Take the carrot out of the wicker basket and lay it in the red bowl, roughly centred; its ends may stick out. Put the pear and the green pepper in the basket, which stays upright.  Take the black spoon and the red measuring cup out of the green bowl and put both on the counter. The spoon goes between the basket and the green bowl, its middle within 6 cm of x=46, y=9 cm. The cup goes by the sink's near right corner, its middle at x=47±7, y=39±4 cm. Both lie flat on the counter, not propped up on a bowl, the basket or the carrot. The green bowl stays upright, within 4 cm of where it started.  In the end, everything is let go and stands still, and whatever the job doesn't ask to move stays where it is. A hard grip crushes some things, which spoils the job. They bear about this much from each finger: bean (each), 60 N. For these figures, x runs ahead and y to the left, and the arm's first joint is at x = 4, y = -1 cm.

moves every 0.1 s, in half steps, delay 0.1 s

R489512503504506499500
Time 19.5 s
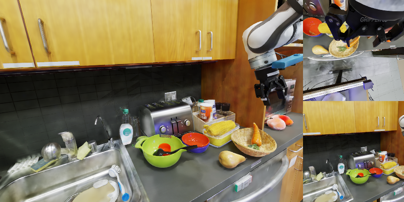C512 R637542385524596484406518470087e637433286

R478524506509512498500
R469538508514522495500
R465546507517528492500
R465550507519536491491
R469552508522540487491
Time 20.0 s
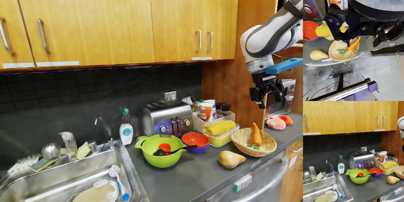C512 R633547386524596487404521482086e636433287

R476552510525544486484
R481552509526546487492
R483552508526546487476
R485552508526546487483
R487556509525546484485
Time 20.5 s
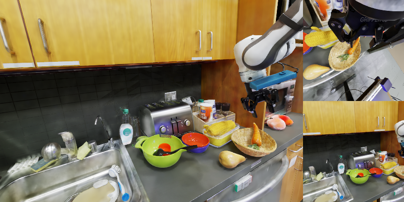C512 R628556388528596494405529513062e633433292

R487560511525548484495
R484566512525546486500
R486566515522540487500
R491552512517530492500
R493546511512522493500
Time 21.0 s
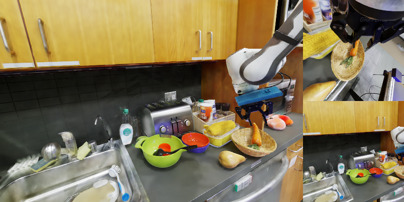C512 R623567389535594499415532542052e631434299

R497538512510518494500
R496532514510516494500
R496528514507512496500
R498520514507510496500
R498518514505508497500
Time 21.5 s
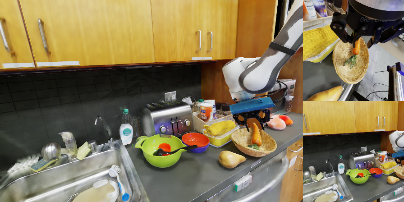C512 R622574389538593499421532552052e629436305

R498516514505506497500
R498518514505506497500
R496518514505506497500
R496516514505506497500
R499510512505504497500
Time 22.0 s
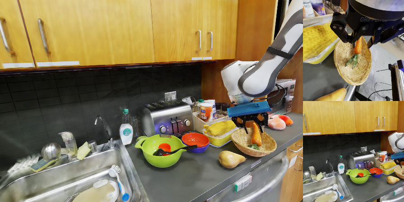C512 R621577390538592500424532556052e628436309

R501504513
R501502511
R501500511
R502500509
R500500508
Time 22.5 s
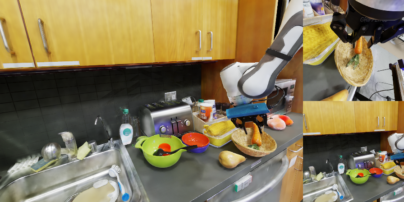C512 R621578391539592500425532558052e628437310

R501500504
hold
hold
hold
hold
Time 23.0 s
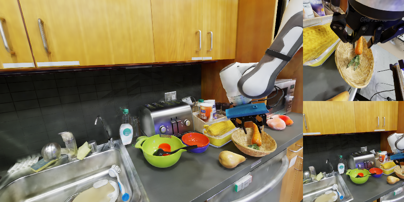C512 R621578391540592501425532558052e628437311

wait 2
R506516502
R514532502
R522548504
R526556503498498499500
R525552501
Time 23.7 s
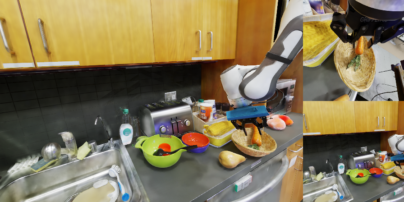C512 R622582392540592502425532558052e628438313

R520546501
R518536503
R515528504
R514522504
R511518505
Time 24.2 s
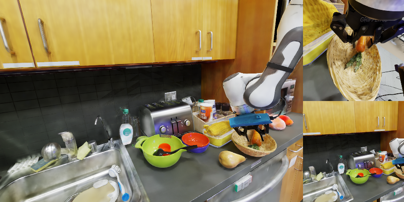C512 R625589392540592501424532557052e627440319

R511516505
R511516505
R514518504
R512514503
R510510503
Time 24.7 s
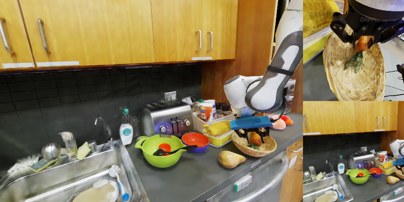C512 R627593392540592501424532557052e627442322

R507504504
R505502504
R505500504
hold
hold
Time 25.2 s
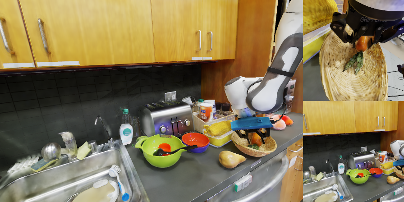C512 R628594393540592501424532557052e628442323

hold
R496500499
hold
hold
hold
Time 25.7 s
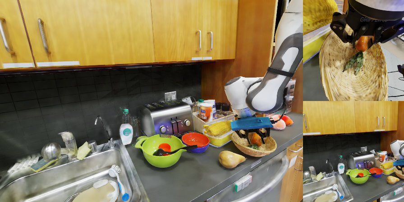C512 R628594393540592501424532557052e627442323

hold
hold
R501498498500500500460
R501498498500500500460
R501498498500500500460
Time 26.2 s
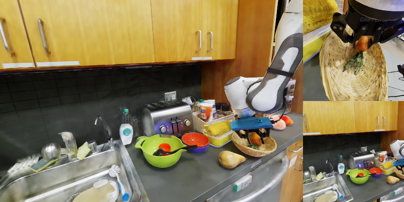C512 R628594393540592501424532557044e627442323

R501496498500500500461
R501496498500500500465
R501496498500500500465
R496478499498496499465
R492462500496492499490
R485432500495484496490
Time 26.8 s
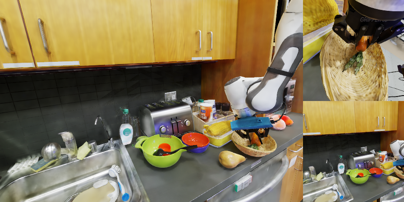C512 R628593393540592502424532556036e627442322

R479406501491480494490
R469376498488472491490
R464358496486468490490
R452356495484460489490
R442362492483454487490
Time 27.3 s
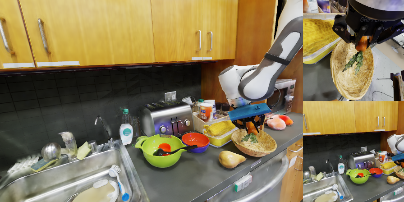C512 R623577396544590504418538543036e627438313

R431392487483450487490
R423418485483450487490
R418448482483450487490
R414468483483448487490
R412482486485448488490
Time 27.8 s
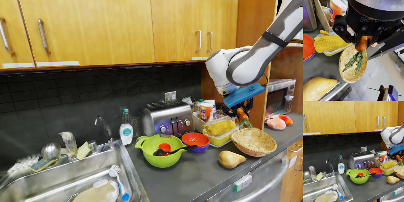C512 R609560395549587512413547513035e626435302

R411490490487446486490
R412496495488446484490
R412500497488446484490
R409502498488446482490
R407504499488446482490
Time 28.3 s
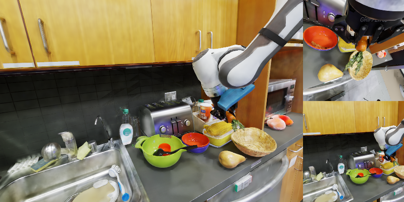C512 R591559392548584524417553482035e623435302

R407506499488446482490
R406506501488446482490
R409512506488446482490
R412520509486446482490
R416534519486446484490
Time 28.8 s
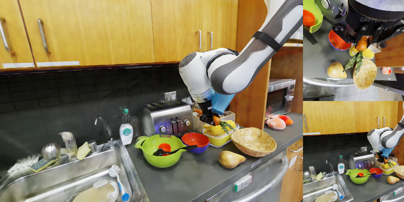C512 R573560391545582536433558453035e618437305

R419548523486448484490
R428564534487450486490
R435578540487454486490
R449584544487460488490
R459582543488466491490
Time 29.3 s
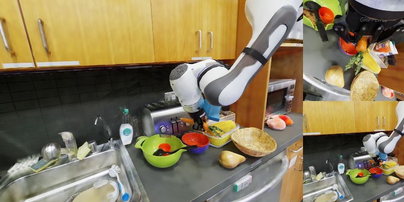C512 R561569395540580545457560432035e612441314

R469568539489474493490
R476556535491478495490
R479544532493482496490
R482536528495484496490
R483532524495486496490
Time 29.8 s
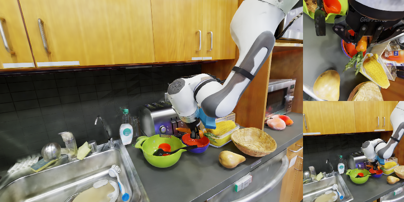C512 R557580400537580546469558425035e607447323

R484528521495486496490
R487520517496490499490
R488518515496490499490
R488516515496492499490
R488518515496490499490
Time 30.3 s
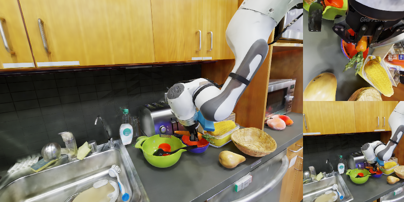C512 R556584403536580547474557422035e605450326

R488520515496490499490
R490518514496492499490
R491514510496494499490
R492508508498494499490
R492504508
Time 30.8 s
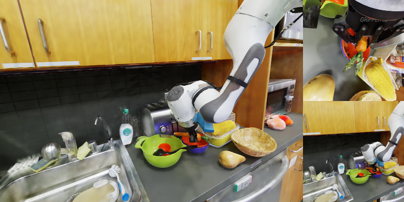C512 R555586404536580547476557421035e604451328

R492504506
R492504506
R495504505
R497502503
hold
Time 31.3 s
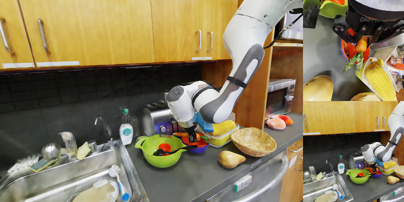C512 R555587404535581548478557421035e604452329

hold
hold
hold
R500500500500500500517
R500498500500500500517
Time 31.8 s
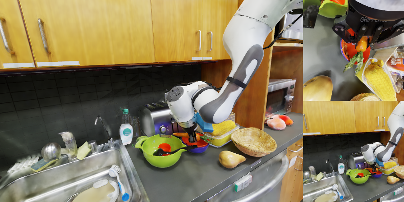C512 R554587405535581548478556420035e604452329

R500498500500500500517
R500498500500500500511
R506484487498502501500
R509468475495502503500
R518448457488502507500
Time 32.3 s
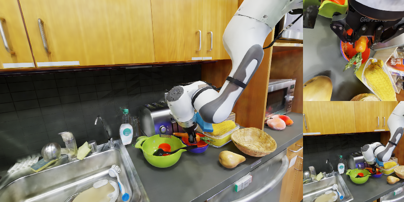C512 R554587405535581548478556420052e605451328

R526428437482502512500
R539424417475502516507
R553428405470500519507
R552446415475500516505
R558460410474498518512
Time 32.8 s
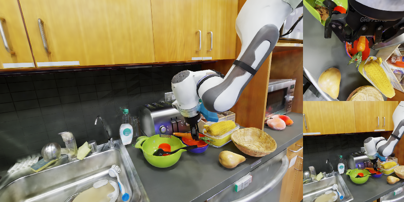C512 R555579397528588538474545414060e610445321

R557474404469496521512
R562484395465494523527
R566488394462494525519
R569494401466496524516
R565500412474496520510
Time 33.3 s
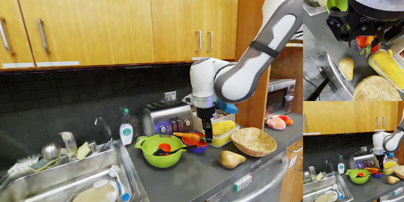C512 R562575383515597518473521406077e619438308

R557502428481498516500
R551508441487498511500
R544510454491500510500
R539512463494500507500
R533510470494502507500
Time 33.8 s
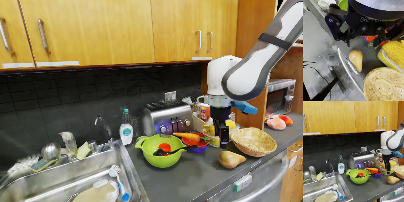C512 R570577371504600503474504403087e623435300

R528506474496502505500
R525506478496502505500
R525506478
R525506478
R525506478497502503500
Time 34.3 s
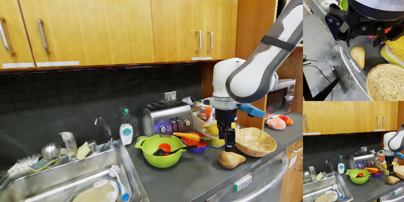C512 R573579369501600501475501403087e623435299

R520502481
R516498486
R512494487
R511494489
R511494489
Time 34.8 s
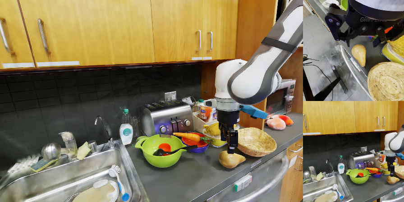C512 R575581368501600500476500403087e623435299

R511494489
R511494491
R508496492
R505496495
hold
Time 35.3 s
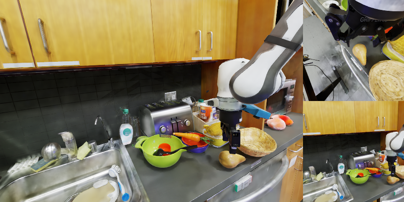C512 R576580366500600500474500403087e624434297

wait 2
R498504501
R498504501
R498504501
R496504501
R496502501
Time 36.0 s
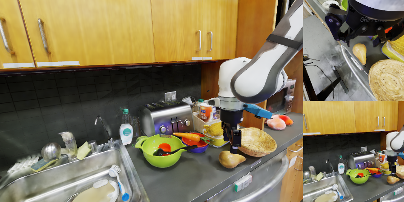C512 R576580366500600500474500403087e624434296

R498502501
R498502501
R498502501
R498502501
R498502501
R497502503
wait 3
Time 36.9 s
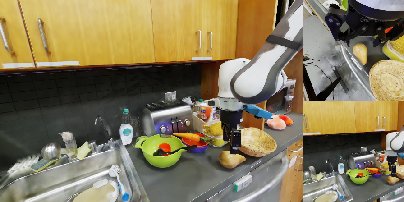C512 R576580366500600500474500403087e624434297

hold
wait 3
R502518499
R503538497
R503554497
R505564495
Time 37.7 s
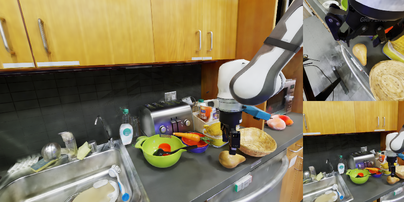C512 R576582366499600500475499403087e624435299

R505562495
R505556495
R505538497
R504530499
R504524501
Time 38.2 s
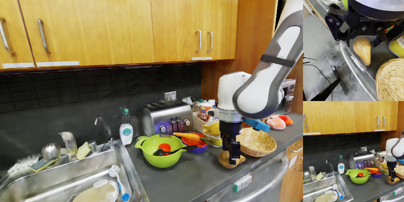C512 R576592365499600499475499403087e621437309

R503522503
R503518503
R503518503
R503520503
R501520502
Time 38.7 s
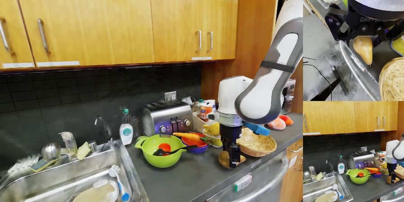C512 R576595365499600499475499403087e620439313

R501520502
R499514502
R500508500
hold
hold
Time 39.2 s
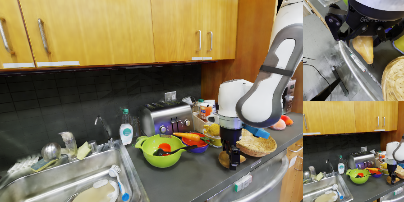C512 R576598366499600499475498403087e620440316

hold
hold
hold
hold
hold
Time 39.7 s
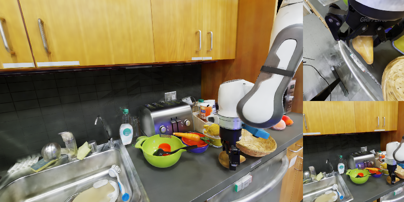C512 R576598366500600499474499403087e619440316

hold
hold
hold
R502498501500500500460
R501498498500500500460
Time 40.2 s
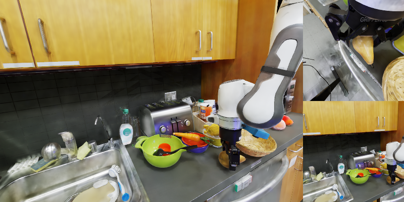C512 R576598366500600500474500403086e619440316

R501498498500500500460
R501498498500500500460
R501496498500500500460
R502498499500500500460
R502498499500500500460
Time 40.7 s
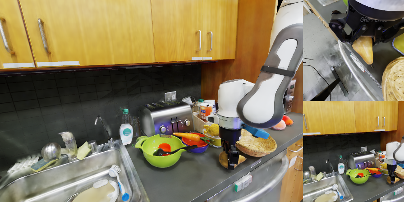C512 R576598366500600500474500403061e619440316

R502496499500500500460
R498482491
R496466484
R491440473
R489418464
R493390457
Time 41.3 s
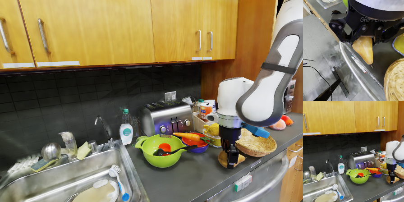C512 R575596365499600500473499404061e619439313

R496372453501500498490
R530370473502508499490
R562374494502514499490
R584412519502518499490
R592448536500518500490
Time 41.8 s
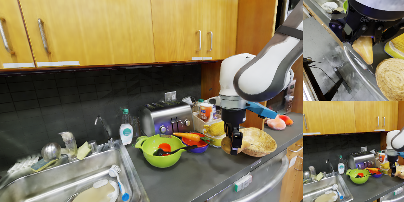C512 R576575361500600500467500405061e626433289

R592478544498518501490
R566494532496512501490
R563502536496512501490
R564502540496512499490
R572504549496514499490
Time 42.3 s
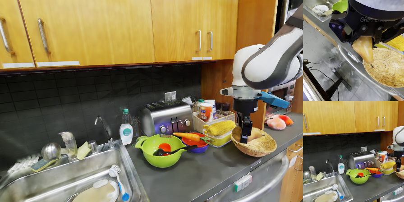C512 R590571368500600501456501410060e630433283

R580512557496514499490
R580518563498514499490
R561518558498510499490
R553532558498508499490
R549544557498506499490
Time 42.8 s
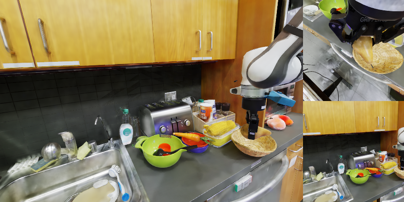C512 R604572375500600501446501416060e631433288

R542560553498506499490
R537568547
R526562540
R516558533
R509550529
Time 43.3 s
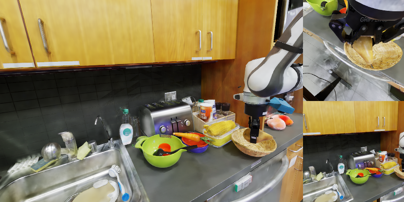C512 R611582380500600500442500418060e630434300

R505544526
R506538524
R506532522
R506528522
R507526521
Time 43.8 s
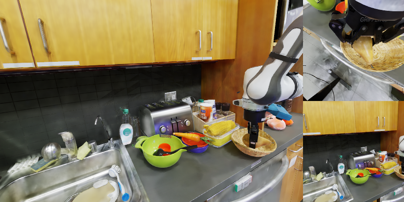C512 R612588382500600500443500418060e630436308

R505526520
R505526520
R505520520
R505514518
R505510518
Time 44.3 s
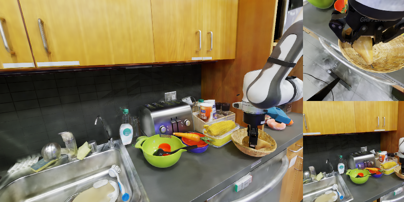C512 R612592382500600499443500418060e629437312

R503506518
R503506518
R504504516
R505506514
R504506509
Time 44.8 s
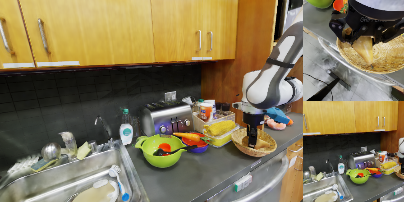C512 R612592383500600500443500418060e629438313

R501504504
hold
hold
R498498499
R499496498
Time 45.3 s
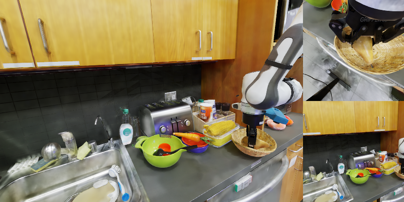C512 R613593385500600500443500418060e630438315

R499496498
R499496498
R499496498
R499496498
R499498498
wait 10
R501498496500502500520
R501498498500502500520
R500498500500502500520
R500498500500500500513
R494478507498506499500
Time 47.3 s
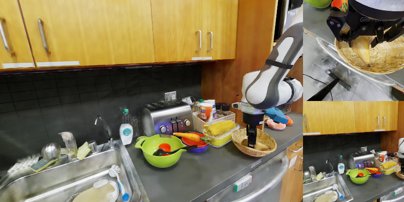C512 R613593385500600500442500418078e630438314

R491458512497512497500
R478432519495522496500
R468414526495530495500
R452414524497540495500
R439424517497548495500
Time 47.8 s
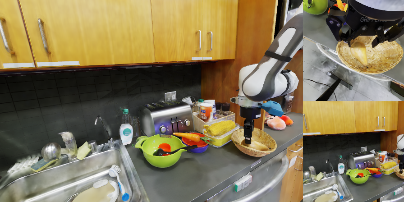C512 R611584387503600499433501425080e630436309

R432444506499552496500
R427460501499554496500
R428474497501556498495
R428482497501556498495
R429488495503556497491
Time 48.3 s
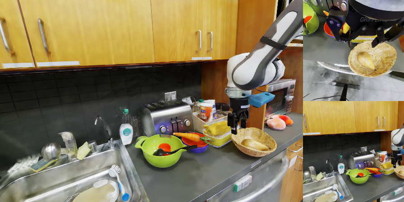C512 R600574388506600501413505452077e628435302

R429490493503554497495
R429492493504554495493
R429494493504554495500
R431496494504554495495
R429498495504554495500
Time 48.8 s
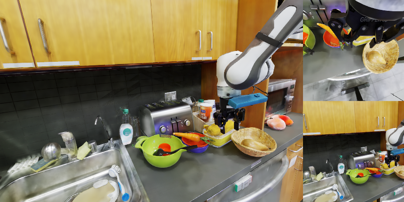C512 R587572386507600503401508486067e626435301

R429500495504554495495
R426504496504554495500
R426506496502554494495
R426508496502554494500
R424508498502554494495
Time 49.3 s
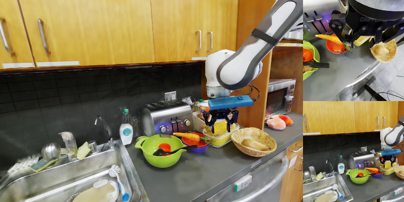C512 R576570383511599506403509522060e623435302

R424508498502554494500
R424508498502554494495
R424508496502554494500
R422508495502554494495
R422508495502554494500
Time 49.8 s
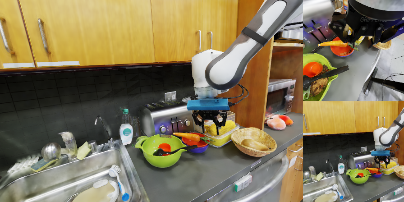C512 R564569381515599506417509555053e620436305

R422510495502554494495
R422510495502554494500
R422512495502554494495
R422512495502554494500
R421512495502554492487
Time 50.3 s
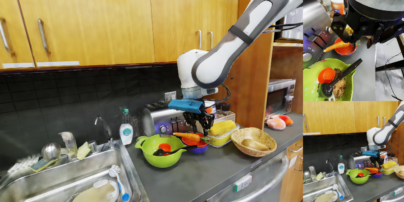C512 R551567379518598505441507581047e616439310

R421512495502554492489
R420514497502554492491
R420516497502556492500
R419518499502556492500
R418522498502554492500
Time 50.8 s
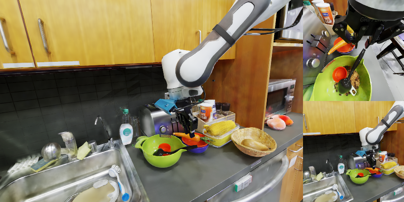C512 R539566376521598503474503596035e610442314

R417526500502552492500
R421530501500548492500
R439530504498534493500
R446534508498526493500
R454534508497522495500
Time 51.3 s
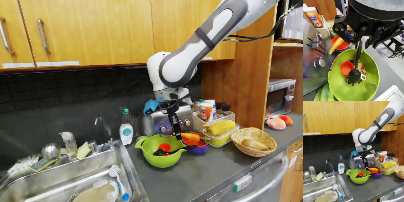C512 R526567375523597500503500600035e603447319

R459534507495520495500e443540518
R461532506495516495500e445538512
R469528500495510495500
R469528498495508496500
R472528496493508496500
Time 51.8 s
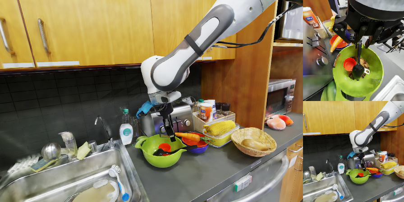C512 R521569377524597499513498599035e597450321

R474530497493508496500
R473532499492508498500e454532502
R474532497492506498500e453530498
R478528496492502498500
R479524494492498498500
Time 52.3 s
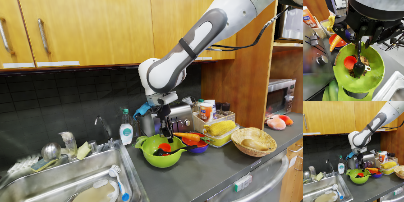C512 R519571377524597498518498598035e594452320

R485522496492498498500
R488520497492498498500
R488520497492498498500
R488520497492498498500
R488518497492498498500
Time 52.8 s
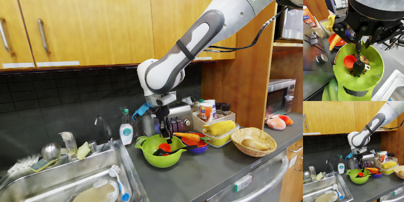C512 R518572377525597497518498598035e592453320

R492514498
R496508501
hold
hold
R502494499
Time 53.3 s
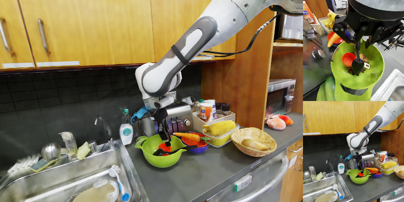C512 R516574377526597494518501598035e590456321

R503496497
R503496497
R503498497
R503498497
R503498497
R503498497
R503498497
R503498497
R503498497
R503498497
R505498497
R503498497
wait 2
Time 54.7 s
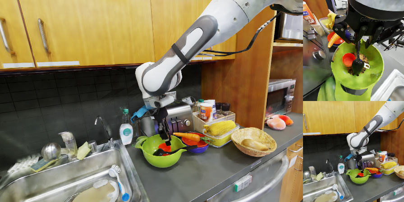C512 R517574377526597494518501598035e590455321

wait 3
R501514504
R504526509
R506540510
R507552512
R506558514e475520499
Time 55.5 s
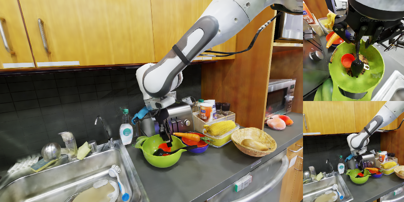C512 R518575376526596494517502598035e590455321

R506558514e472520496
R503552513
R497544510
R495534511
R495530511
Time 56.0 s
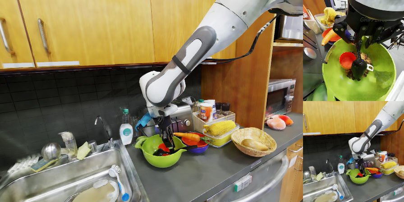C512 R521583376526596493519502598035e587457320

R494530513e474514489
R497530512e471516486
R495532511
R493528511
R492522512
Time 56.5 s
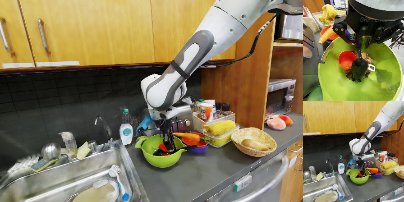C512 R521586375526596493519502598035e585458319

R492518514
R492514514
R493512511
R494508507
R493504504
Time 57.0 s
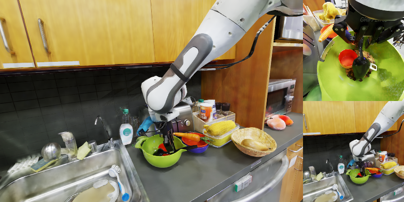C512 R521588377525597494518501598035e584459319

R495500503
R495498503
R497498503
hold
hold
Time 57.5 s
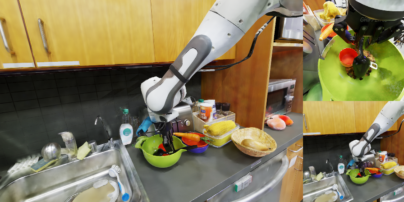C512 R520589377525597495517501598035e584459319

hold
hold
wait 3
R502498499498500499466
R502498499498500499466
R502496499498500499468
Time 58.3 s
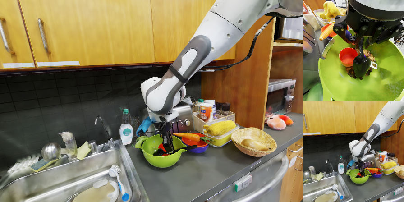C512 R520589377525597495517501598027e583459319

R502496501500500500478
R502496501500500500483e492500485
R502496501500500500483e488500482
R502480501500500500483
R501466498
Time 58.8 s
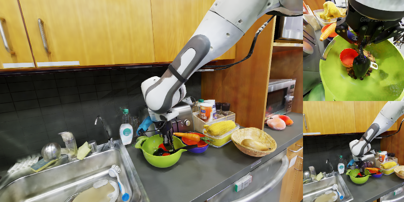C512 R521588378525597494518502598017e583459318

R502442499
R504418499
R521392493501498504490
R537378485502494509490e569426451
R562396471505490514490e593412440
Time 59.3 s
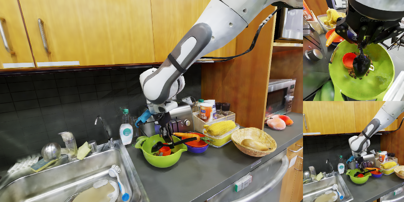C512 R520578379525597494517502599017e586455315

R584422452503486518490
R594450438503484519490
R601478434506482524490
R605494435508480525490
R605502433510480525490
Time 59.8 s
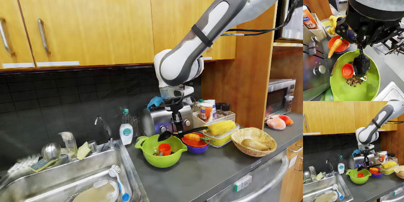C512 R531566374516599497509502600017e601443307

R605506433510480525490
R603508433509478527490
R595508439508480525490
R591518446510480525490
R587528453510482525490
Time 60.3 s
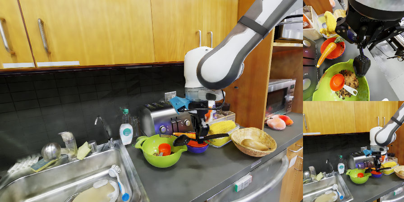C512 R548569365503600501497500600017e618436301

R575546467508484523490
R565560476509486519490
R544570491506490514490
R526578503506494510490
R511582513505498505490
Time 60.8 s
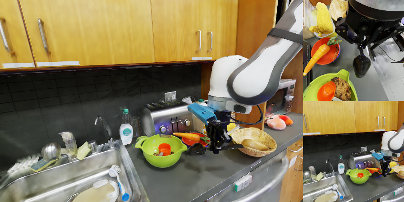C512 R560578361492600503489496599017e625435300

R503580519505498504490
R499568518506498502490
R497558520506498500490
R495546519506498500490
R495538519506500500490
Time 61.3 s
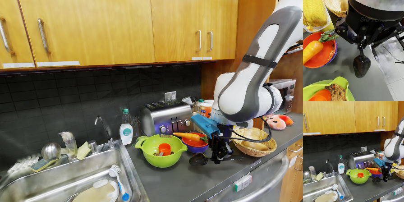C512 R561591363490599503489495599017e612438304

R497530518
R500522516
R500518515
R501518513
R501518511
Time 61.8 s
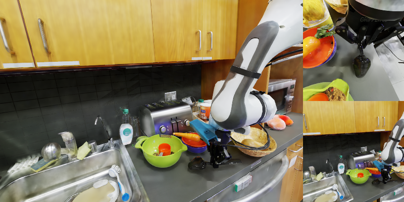C512 R561596364491599504489495599017e605441307

R501520511
R501514511
R501510511
R501504511
R502500509
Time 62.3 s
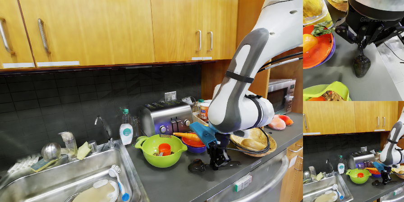C512 R560599364491599504489495599017e603443309

R502498509
R502498507
R503500505
hold
R504500499
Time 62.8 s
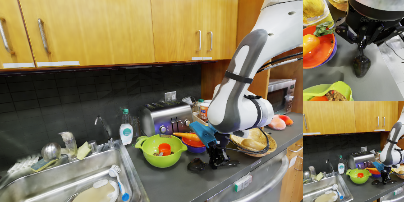C512 R560599365490599506489493599017e603443309

R503500497
R503500497
R503500497
hold
hold
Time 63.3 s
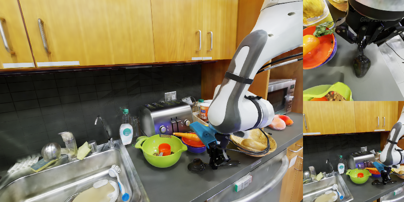C512 R561599366490599506489493599017e603443310

hold
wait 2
R498496499500500500517
R498496499500500500517
R498496499500500500517
R498496499500500500509
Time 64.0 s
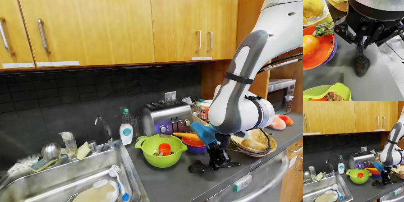C512 R561599365490599506489493599024e603443310

R498474501500496500500
R495452505502492501500
R488422505502488499500
R485400500501484498500
R466386497499474496500
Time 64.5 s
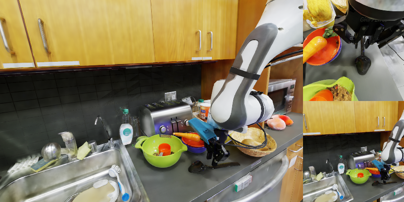C512 R560595368491599508484490598034e605441308

R449382498497466495500
R431402502496460493506
R421424509499458489506
R437454512499466487506
R434476515500464485500
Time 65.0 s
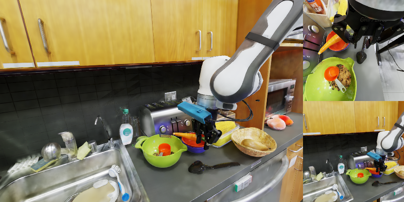C512 R548575369490599507461490592040e618436302

R427490517500460484500
R437500518500466485500
R426504521500464484500
R418504521500460484500
R426506519500466485500
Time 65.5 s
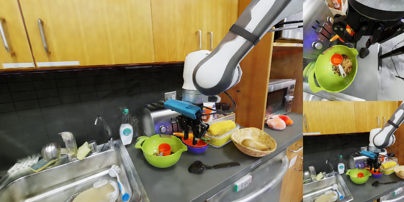C512 R538570370493600506443491582041e613437302

R418508519500466485500
R412510519498464485500
R424512519497468487500
R418518519499468487500
R421522518499470487500
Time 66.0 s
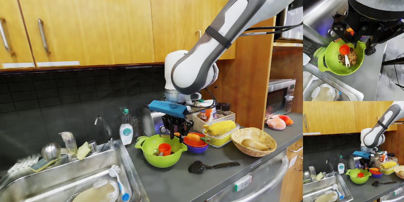C512 R523569372498600506425494565041e602442304

R427524517499474487500
R434528515499478489500
R442530515499482489500
R453530514498484491500
R459526512498488491500
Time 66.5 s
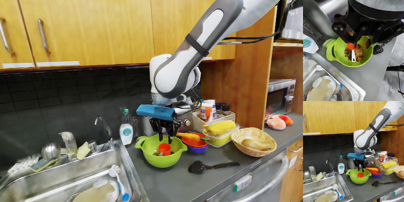C512 R512570374501600507416496554041e594446306

R466524509498490493500
R471522509498492493500
R475522508497492495500
R476522506497494495500
R478522504497494495500
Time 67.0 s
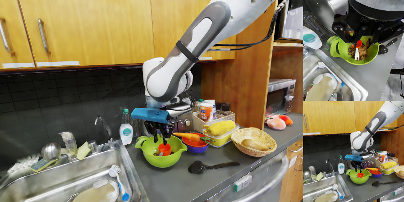C512 R506573376502600509413497548041e589450307

R481520503497494495500
R485518502495496495500
R491516502495498495500
R493514502495498495500
R496514501497500495500
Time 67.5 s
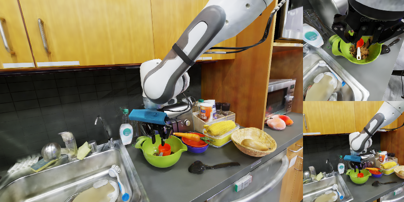C512 R504574376502600509411498546041e587451308

R494514500
R494512500
R496510501
R498506501
hold
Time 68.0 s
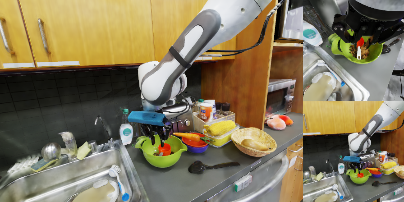C512 R504575376504600508411500546041e585453308

hold
R501496498
R501496498
R502496499
R503498497
R503498497
R503498497
R503498497
R503498497
R503498497
R503498497
R503498497
R503498497
R503498497
R503498497
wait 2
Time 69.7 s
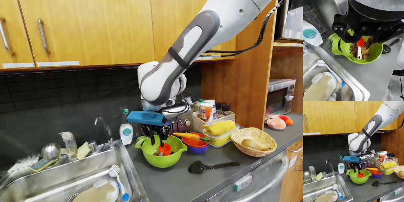C512 R504575376504600508411500546041e585453309

hold
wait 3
R499518502
R499536502
R501556504
R495568509
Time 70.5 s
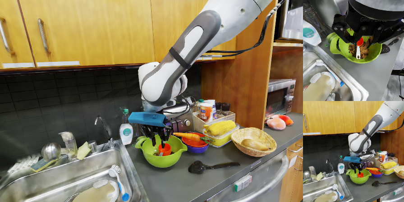C512 R505577375505600507411501546041e585453309

R492568514
R489564516
R489554518
R489546518
R487538517
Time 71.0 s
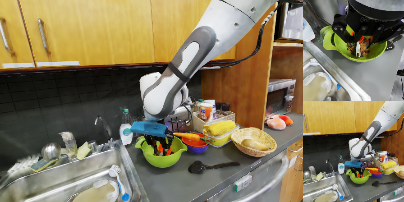C512 R506586375506600507412502547041e582456310

R487534517
R488532515
R488532515
R488532515
R488530515
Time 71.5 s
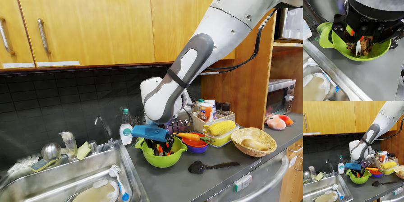C512 R506590375506600507412502547041e580458311

R487524517
R487520517
R485516517
R486514515
R486514515
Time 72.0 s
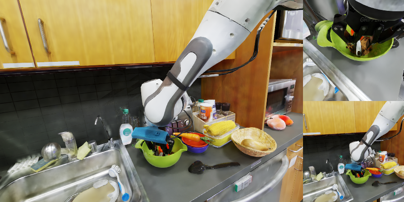C512 R506592375506600507412502547041e579459311

R488514513
R491510512
R492506508
R495502505
hold
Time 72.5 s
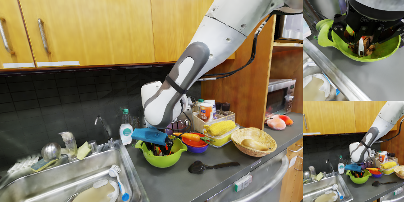C512 R505594377504600508412500547041e578461312

hold
R501496498
R503498497
R503498497
R503498497
R503498497
R503498497
R503498497
R503498497
R503498497
R505498497
R505498497
R505498497
R505498497
R505498497
R505498497498500499460
R502496499498500499460
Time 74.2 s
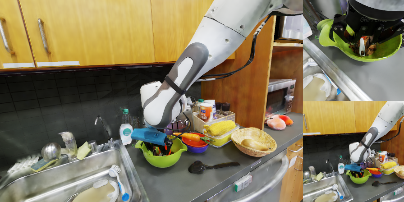C512 R504594377504600508411500546040e578461312

R502494499498500499462
R502494501500500500472
R500494500500500500481
R500496500500500500483
R503482497500500500483
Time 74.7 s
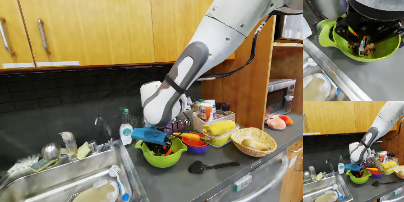C512 R504593377504600507411500547017e578460312

R504466493500500500483
R506440487502500501490
R507418481
R511392474504500501490
R515376469506500500490
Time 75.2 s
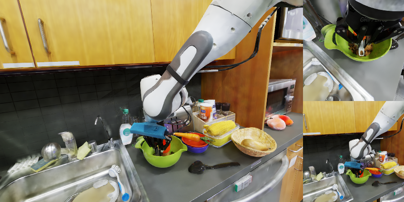C512 R504586375503600506411500546017e582456310

R518370451506502500490
R518370434
R516404419500504500490
R512440410498506499490
R508470411496506499490
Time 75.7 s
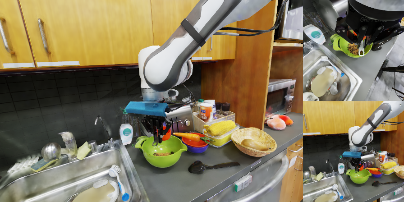C512 R504563364501600505411499546017e594446303

R504498410494506500490
R496514410492506500490
R492520409489506501490
R492516438494506500490
R490518439493508502490
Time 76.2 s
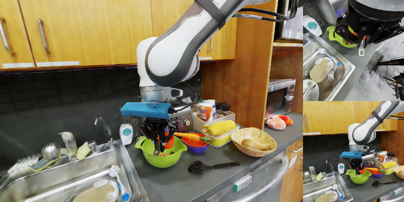C512 R505563346502600499411502546017e598442299

R487520434493508502490
R484522429493508504490
R482536429493508504490
R479548432495508505490
R479568449496508505490
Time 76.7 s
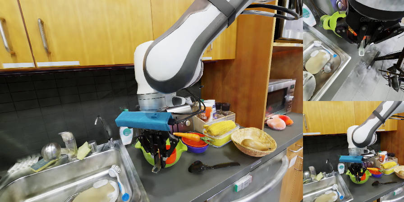C512 R504567332502600492412506547017e598442298

R477584465498508506490
R474594489501508504490
R474594505503506503490
R474578513503504503490
R474568518505502504490
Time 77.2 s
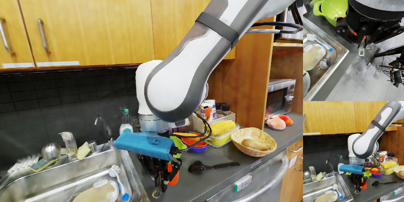C512 R504580325501599489413506549017e593445297

R472554519505502505490
R472546519503502505490
R472540519
R474536520
R472532519
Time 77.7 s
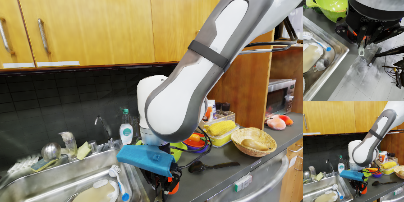C512 R503588326501599490413506550017e588448298

R472532519503500505490
R472532519505500505490
R472532519505500505490
R472526517
R475522516
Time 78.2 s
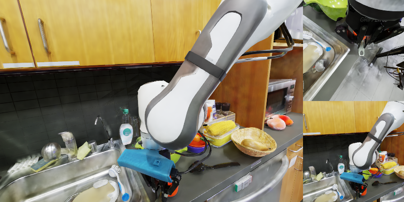C512 R503591327500600491413505550017e586450299

R475516516
R475512514
R475512514
R475512514
R478512513
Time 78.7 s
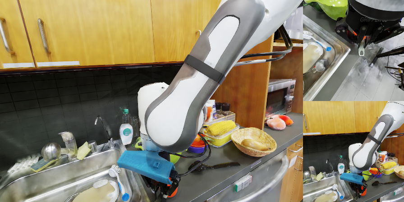C512 R502592328499600491413504550017e585451299

R485510508
R491508504
R496502501
hold
R502496499
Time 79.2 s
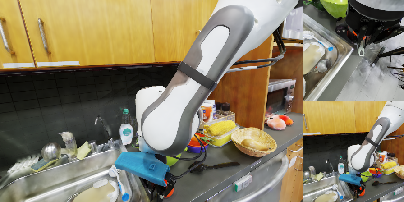C512 R499594329498600492413503550017e582452300

R504496499
R504496499
R504496499
R504496499
R504496499
R504496499
R504496499
R504496499
R504496499
R505496497
R505498497
R505498497
R505500497
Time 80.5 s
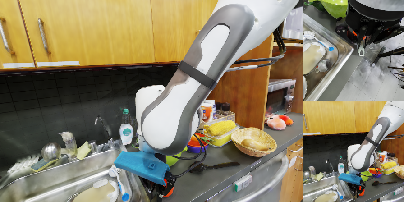C512 R499594329498600492413502550017e583452300

hold
hold
hold
hold
hold
R498500499500500500517
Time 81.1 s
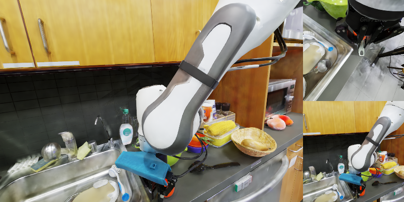C512 R500594329498600492413503550017e583452300

R498498499500500500517
R498498499500500500517
R498498499500500500509
R504480507501508498500
R510460517502516499500
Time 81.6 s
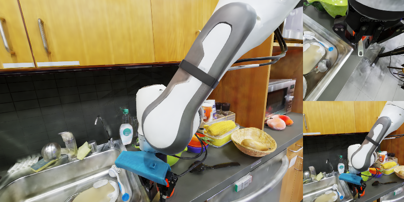C512 R500593329498600492413502550034e584451300

R519440530504526499500
R528426541509536498500
R537424547509544498500
R542426551511550497500
R542438551511552497500
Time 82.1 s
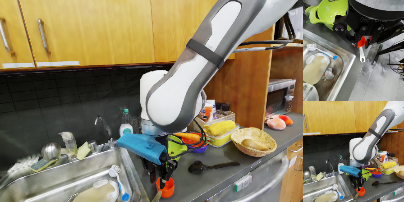C512 R501583336495600495424500565034e589447299

R542448553512554495500
R539456554510556494500
R537462556510556494500
R532468557509554496500
R529474554511548497500
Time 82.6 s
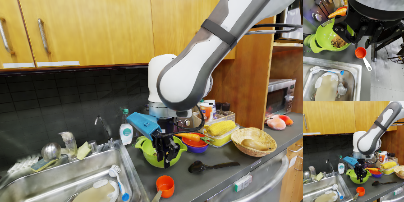C512 R508573346496600501449497586034e597443298

R522482539509536496500
R518488534507530496500
R515490529507524498500
R513492528507520498500
R510492525507518498500
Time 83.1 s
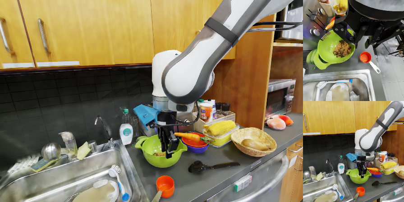C512 R511571353496600505468494595034e599442299

R508494523507514498500
R506496522507512498500
R506498524507512498500
R505500526509510498500
R502500521509508498500
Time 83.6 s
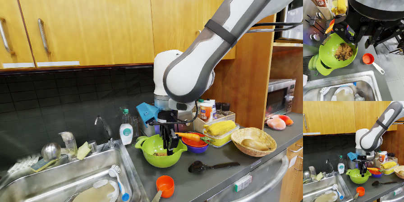C512 R513570357497600506475493597034e599442299

R500500516507506498500
R497500512506504500500
R497500512506504500500
R497500512506504500500
R497500512506504500500
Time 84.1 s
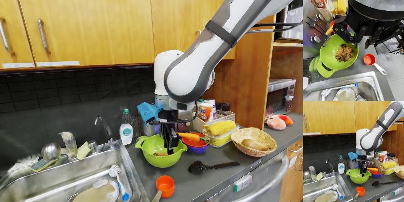C512 R514570358497600507476493597034e600442299

R495500509506502500500
R496502507
R497504503
R497504503
R499504502
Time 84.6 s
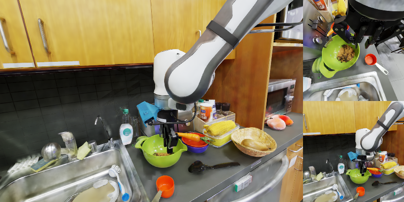C512 R513570359498600509478490597034e599442299

R499504502
hold
hold
hold
hold
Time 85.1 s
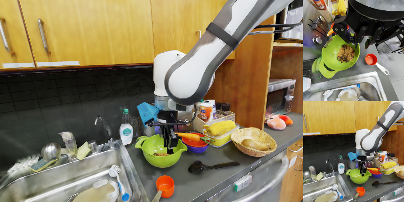C512 R513570359498599510478490597034e599442299

hold
R498516501
R497532503
R499532504
R499538502
R498536501
R498532499
R497528497
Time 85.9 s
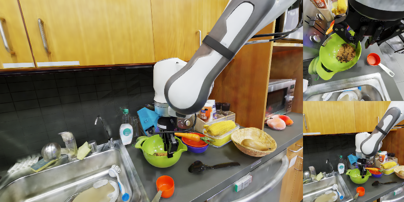C512 R513576360499599512477488597034e595444299

R497522497
R495520496495500503500
R495520496493500502500
R495520496493500502500
R496518499495498503500
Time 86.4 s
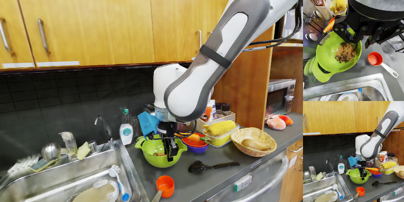C512 R513580360499599512478489597034e593445299

R494512500495498503500
R494508498495498503500
R494504498495498503500
R494502498495498503500
R494502498495498503500
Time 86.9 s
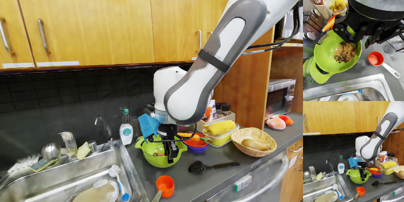C512 R514581360499599512479488597034e591446300

R494502498495498503500
R496500499
R496500501
hold
hold
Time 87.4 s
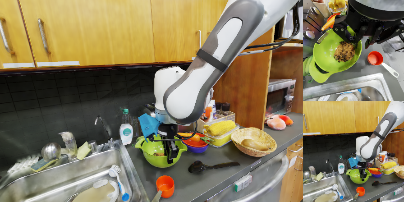C512 R513582360498600510478490597034e592446300

hold
hold
hold
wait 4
R502498501500500500466
R502498501500500500466
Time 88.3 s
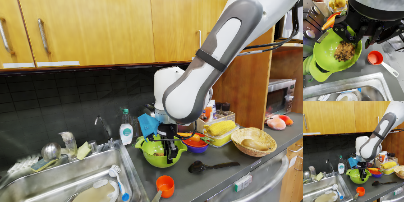C512 R513582360498600510478490597033e591446300

R502498501500500500469
R502496501500500500479
R502496501500500500488
hold
R506496500500496500500
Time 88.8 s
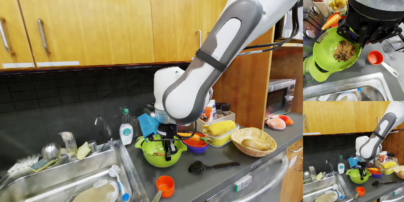C512 R513582360498600510478490597004e591446300

R511496499500494500500
R519496499500486500497
R528496497500482500497
R539496494500474500497
R550496491500470500497
R557496489499466502497
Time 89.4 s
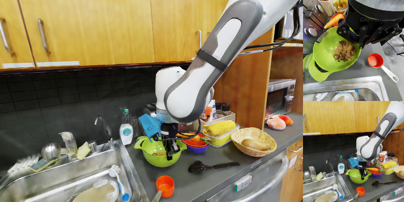C512 R515582361498600509468490594004e592446301

R559496487499466502497
R547496488499474502497
R545496487499476502497
R541496488499476502497
R539496488499478502497
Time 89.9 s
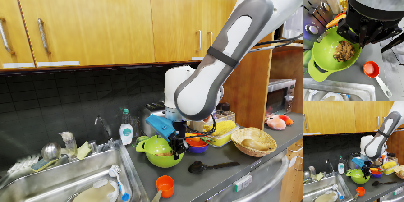C512 R521582361496600508452491587004e597443302

R536496489499480502497
R536496489501482502497
R534496489501482502497
R532496488501484502497
R530496489499484502497
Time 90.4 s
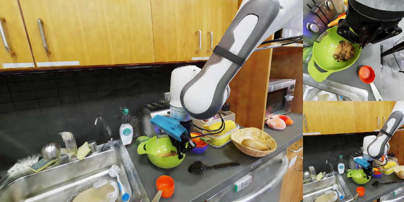C512 R525582361495600508442491581004e600442302

R524496488500488500497
R520496489499494502497
R516496488
R514496487
R513496489
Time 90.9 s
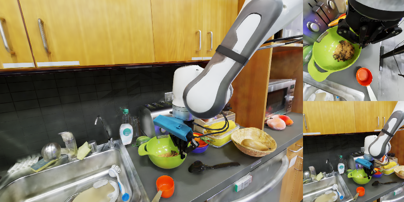C512 R527582362495600507438491578004e601442303

R511496489
R511496489
R508496492
R503496497
R500496500
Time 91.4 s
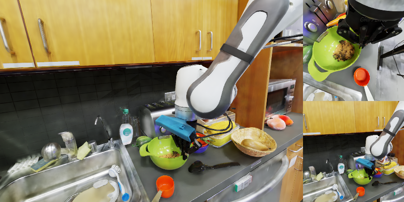C512 R529582360494600506438491578004e603441302

R496496505
R495496505
R494498507
R495498505
R496498505
R496498505
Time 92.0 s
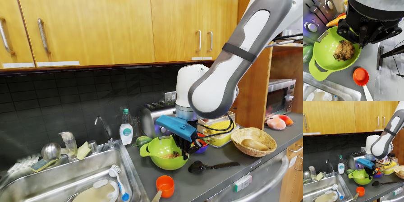C512 R529581359494600507438491578004e603441302

R497498503
R497498503
R497500503
R497500503
hold
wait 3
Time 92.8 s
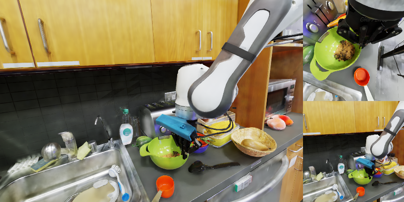C512 R529581360493600507438490578004e603441302

hold
R500504500501500498527
R500504500501500498527
R501504498501500498525
R503506497501500498515
R503486497502502501506
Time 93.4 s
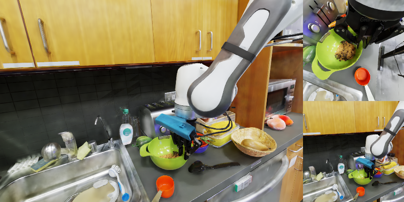C512 R528580361493599508437490577027e604440302

R503466497503502503500
R492438508508504508500
R483414516511506511500
R466422532513506514513
R455440544512506516513
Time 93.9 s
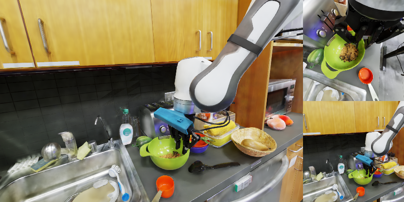C512 R526573364490599513439484578031e606439301

R446464552511508513511
R438484560511508511512
R432498566509508511511
R426506573509508511508
R423512576509508511509
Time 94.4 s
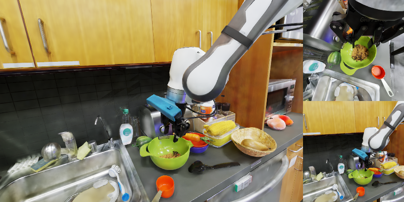C512 R516565373483596520444474579054e606440302

R420516580508508508509
R420516580506508508509
R416518579504506507510
R417520577504506509509
R417524577502504507507
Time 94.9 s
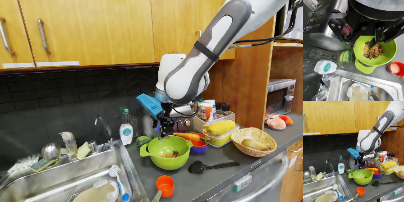C512 R504565387479594526450467580069e595446306

R417526575502504507514
R417526575500504506515
R421526568499502504514
R427532563496502501500
R433536556494502498500
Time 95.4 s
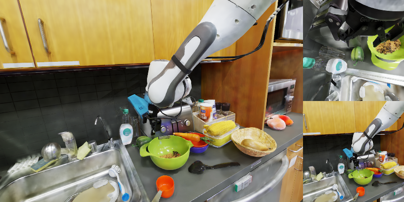C512 R492568400477593529455463582087e584455313

R440534546492500498500
R455542529489500495500
R469546514485500494500
R478544504483500493500
R482540499485498494500
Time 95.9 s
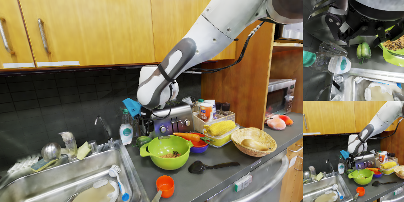C512 R485573407481595526456468584087e578465318

R484534498487498494500
R485528496488498497500
R485526494482498491500
R488526491477498487500
R488524492475498485500
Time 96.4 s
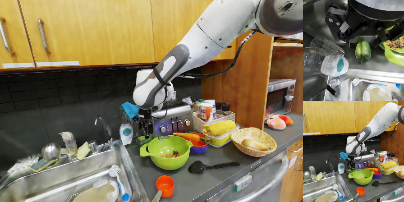C512 R485578407488597519455477587087e575470322

R485522496474498482500
R483520495472498482500
R478518496473496484500
R474518495477496487500
R474518495483496493500
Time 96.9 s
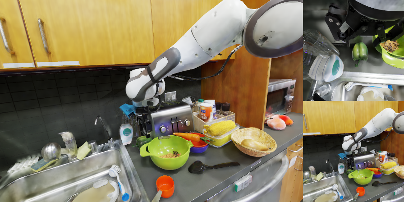C512 R487579407502600505455496589087e573479327

R472516495488496499500
R474516491491496502500
R477512487493496504500
R481510486493498504500
R483508485493498504500
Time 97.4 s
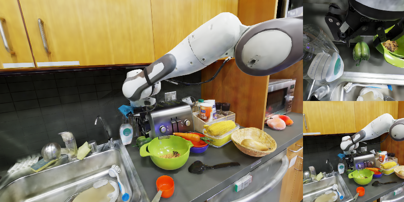C512 R486580408505600502454501589087e571487330

R487506488495498503500
R492506492
R497504495
hold
hold
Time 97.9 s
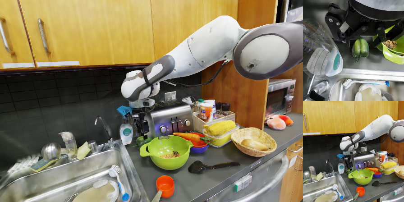C512 R484581406504600499454503589087e570489330

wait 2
R504514501
R504530499499500498500
R504542499
R504548499
R499536502
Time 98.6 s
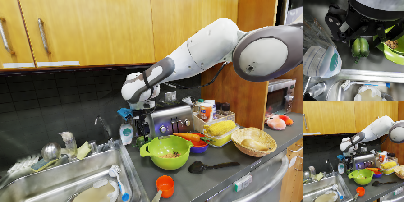C512 R485585406505600498454504588087e570490331

R495530505
R492526506
R492524506
R492520506
R492520506
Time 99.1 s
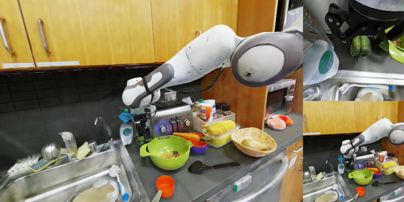C512 R485590405506600497454506588087e569493331

R492520506
R492522506
R492522506
R492518506
R492512506
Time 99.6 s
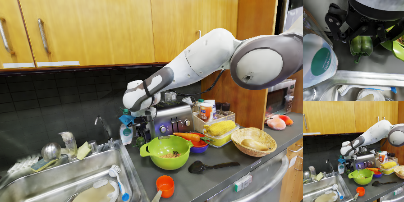C512 R486593405506600497454506588087e569494331

R492506506
R492504506
R492504506
R492504506
R493504504
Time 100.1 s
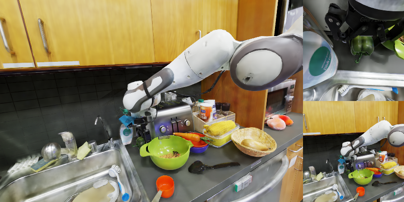C512 R485594405506600497454505588087e569494331

R495504503
hold
hold
hold
hold
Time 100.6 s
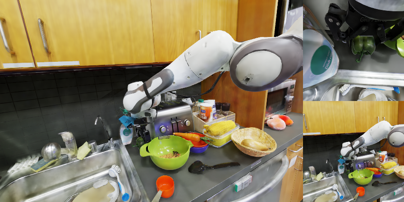C512 R484595406505600498453504588087e569495331

hold
R500498500500500500460
R502498501500500500460
R502498501500500500460
R502498499500500500460
R502500499500500500460
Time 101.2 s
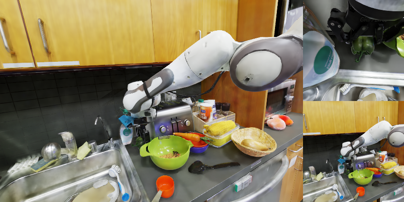C512 R484594406504600498453503588070e569495331

R503498497500500500460
R503498497500500500460
R503498497
R502486499
R502476499
R502458499510500509490
R502440499520500518490
R507428489528498526490
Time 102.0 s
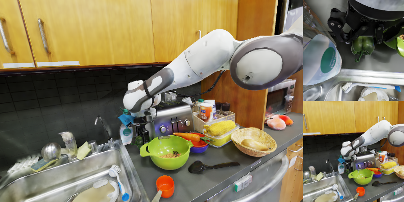C512 R483593407502600500454501589070e569494331

R519420476533498530490
R525408461534498528490
R529400454532500525490
R534386437533500524490
R535374427533502522490
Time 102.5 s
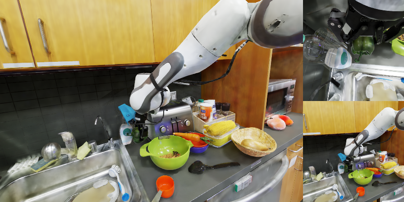C512 R478579408478595523456469584070e574473322

R562400417525504515490
R586430414514506508490
R604458416508506502490
R589476441504506499490
R588480445
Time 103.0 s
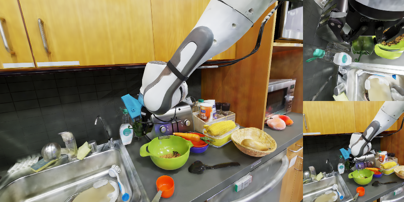C512 R485565396471588536459454579070e582456309

R586478445502506501490
R591476440504506501490
R574476450
R578476451
R583476454
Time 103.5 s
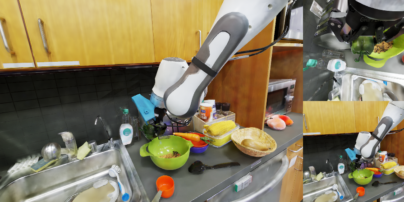C512 R498564388472588539460452578070e590448302

R595476456
R577478463
R580480466498504501490
R584480473
R596480476496504501490
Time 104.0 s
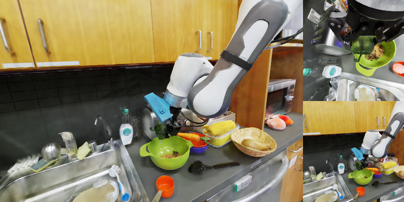C512 R512563383473588540460452578070e599442299

R574482481495504503490
R575482485493504502490
R579484491493504502490
R590486496494504500490
R572486495493504502490
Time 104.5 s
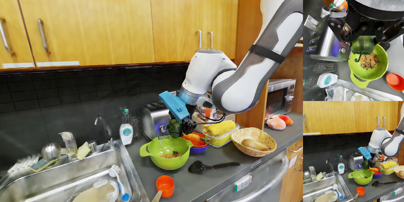C512 R527562382475588540459454579070e610438299

R574486495493504502490
R578486496492504500490
R593486501492504498490
R576486504494504500490
R579484505494506500490
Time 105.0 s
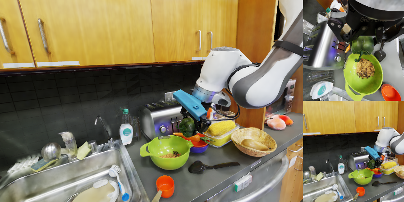C512 R541562383477590537459456580070e623435302

R586486505492506500490
R597486508492506498490
R577486507494504500490
R581486508
R587488507494500498490
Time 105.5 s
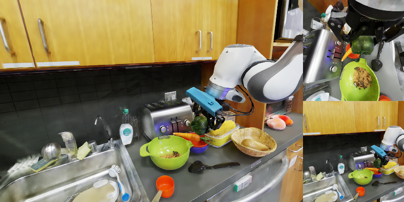C512 R554562384479591535460459582070e637435304

R601490509495502496490
R579488507
R581488506496500499490
R587490507494500498490
R601492509495500496490
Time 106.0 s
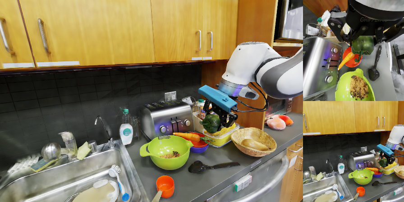C512 R568562385481592533460462583070e649436302

R581490508
R583490506496502499490
R588492505494502498490
R599494508495502496490
R581494508
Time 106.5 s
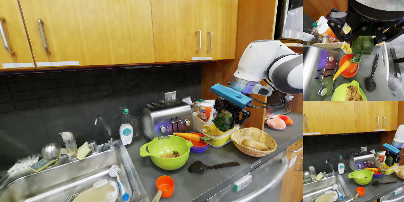C512 R583561387483594530460465585070e661439298

R583494508
R588494505496500499490
R601496509495502496490
R581496506
R583496506496502499490
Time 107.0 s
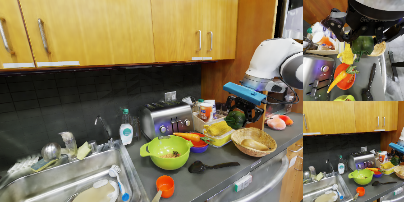C512 R598561389485595528459468586070e670442293

R588496505495500496490
R599498508495500496490
R607500511495502496490
R610502516495502496490
R586502513
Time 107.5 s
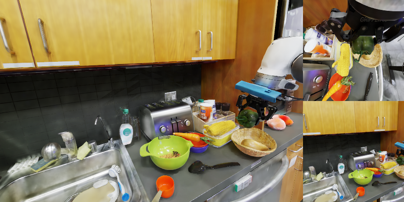C512 R612561390486596526459471586070e677446287

R578514519
R574526524497502495490
R568548531497502495490
R560564539499502496490
R538576544
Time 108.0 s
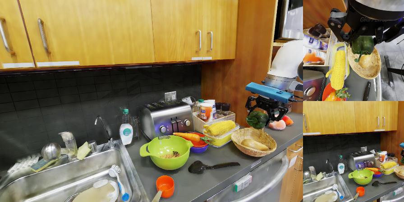C512 R624565391486596524460472587070e680448286

R525576544500502492490
R519562543501502490490
R519550543503502488490
R522540541505504489490
R523536537505504491490
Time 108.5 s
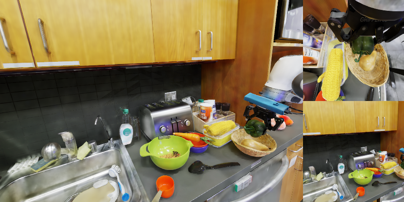C512 R624578395484596523459472587070e676446299

R522530533503506490490
R523522531502506492490
R521518529504506493490
R521516529504506493490
R520516526504506493490
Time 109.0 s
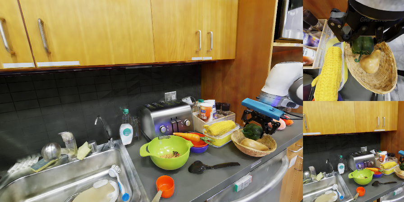C512 R624583397485596523458473587070e672446307

R519516528504506493490
R520510526504506495490
R522504525504506495490
R522498525504506495490
R523498523504506495490
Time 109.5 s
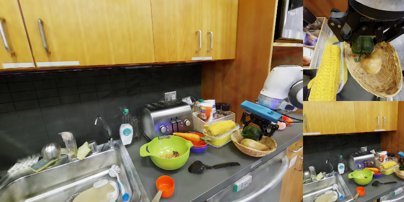C512 R623586398485596523458473587070e670446311

R521498522504506495490
R521498520504506495490
R518498517504504495490
R513498512
R507498506
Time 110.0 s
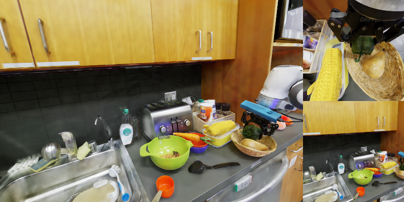C512 R626586400487596525460472587070e670446312

hold
hold
hold
hold
hold
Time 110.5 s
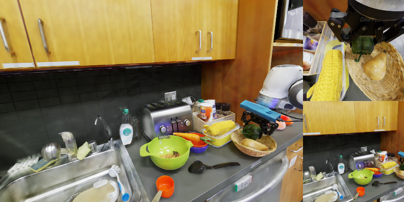C512 R626585401489596525460472587070e669446312

hold
R499500498499500502518
R499500498499500502518
R499500498499500502518
R499498498499500502511
R500484494
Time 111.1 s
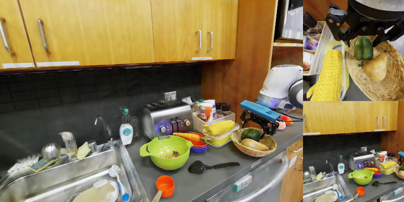C512 R626585401489596525460472587086e669446311

R503468488
R507448481
R514436473
R515422467
R512412464
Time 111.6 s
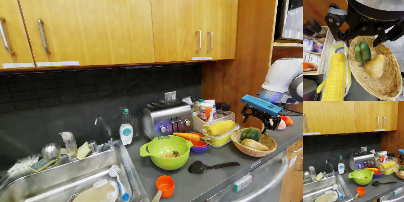C512 R627577400489596527461471587087e670444303

R508408465495496503500
R505408466496496505500
R503418468496496507500
R500428469496496507500
R495452472496496507500
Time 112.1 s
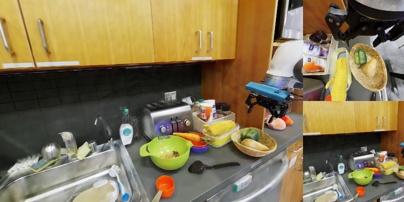C512 R630562397492596527461472588087e677445286

R492474475496494507500
R492490477495494505500
R494498478495496505500
R495498480495496503500
R497498482495496503500
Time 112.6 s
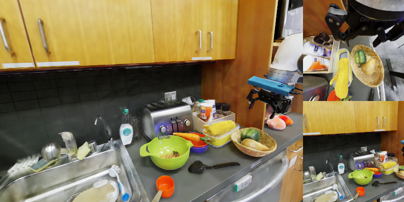C512 R630558396490596527461471587087e681448281

R498498485
R500498492
R499498496
R501500498
hold
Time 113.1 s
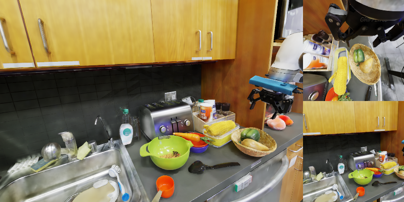C512 R629557394488596525460472587087e682449279

hold
hold
hold
hold
hold
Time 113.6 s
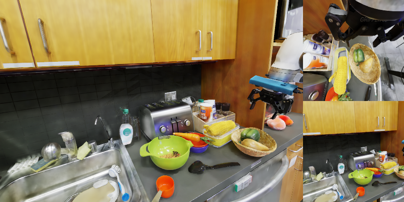C512 R629557394488596525460472587087e682449279

hold
hold
hold
hold
hold
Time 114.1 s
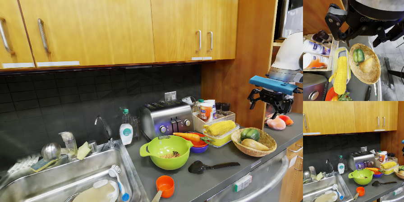C512 R629557394488596525460472587087e682449279

hold
hold
hold
hold
hold
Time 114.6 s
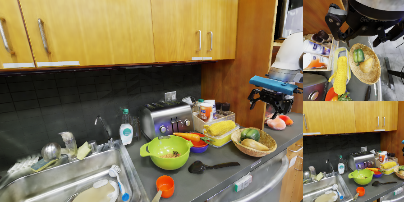C512 R629558394488596525460472587087e682449279

done
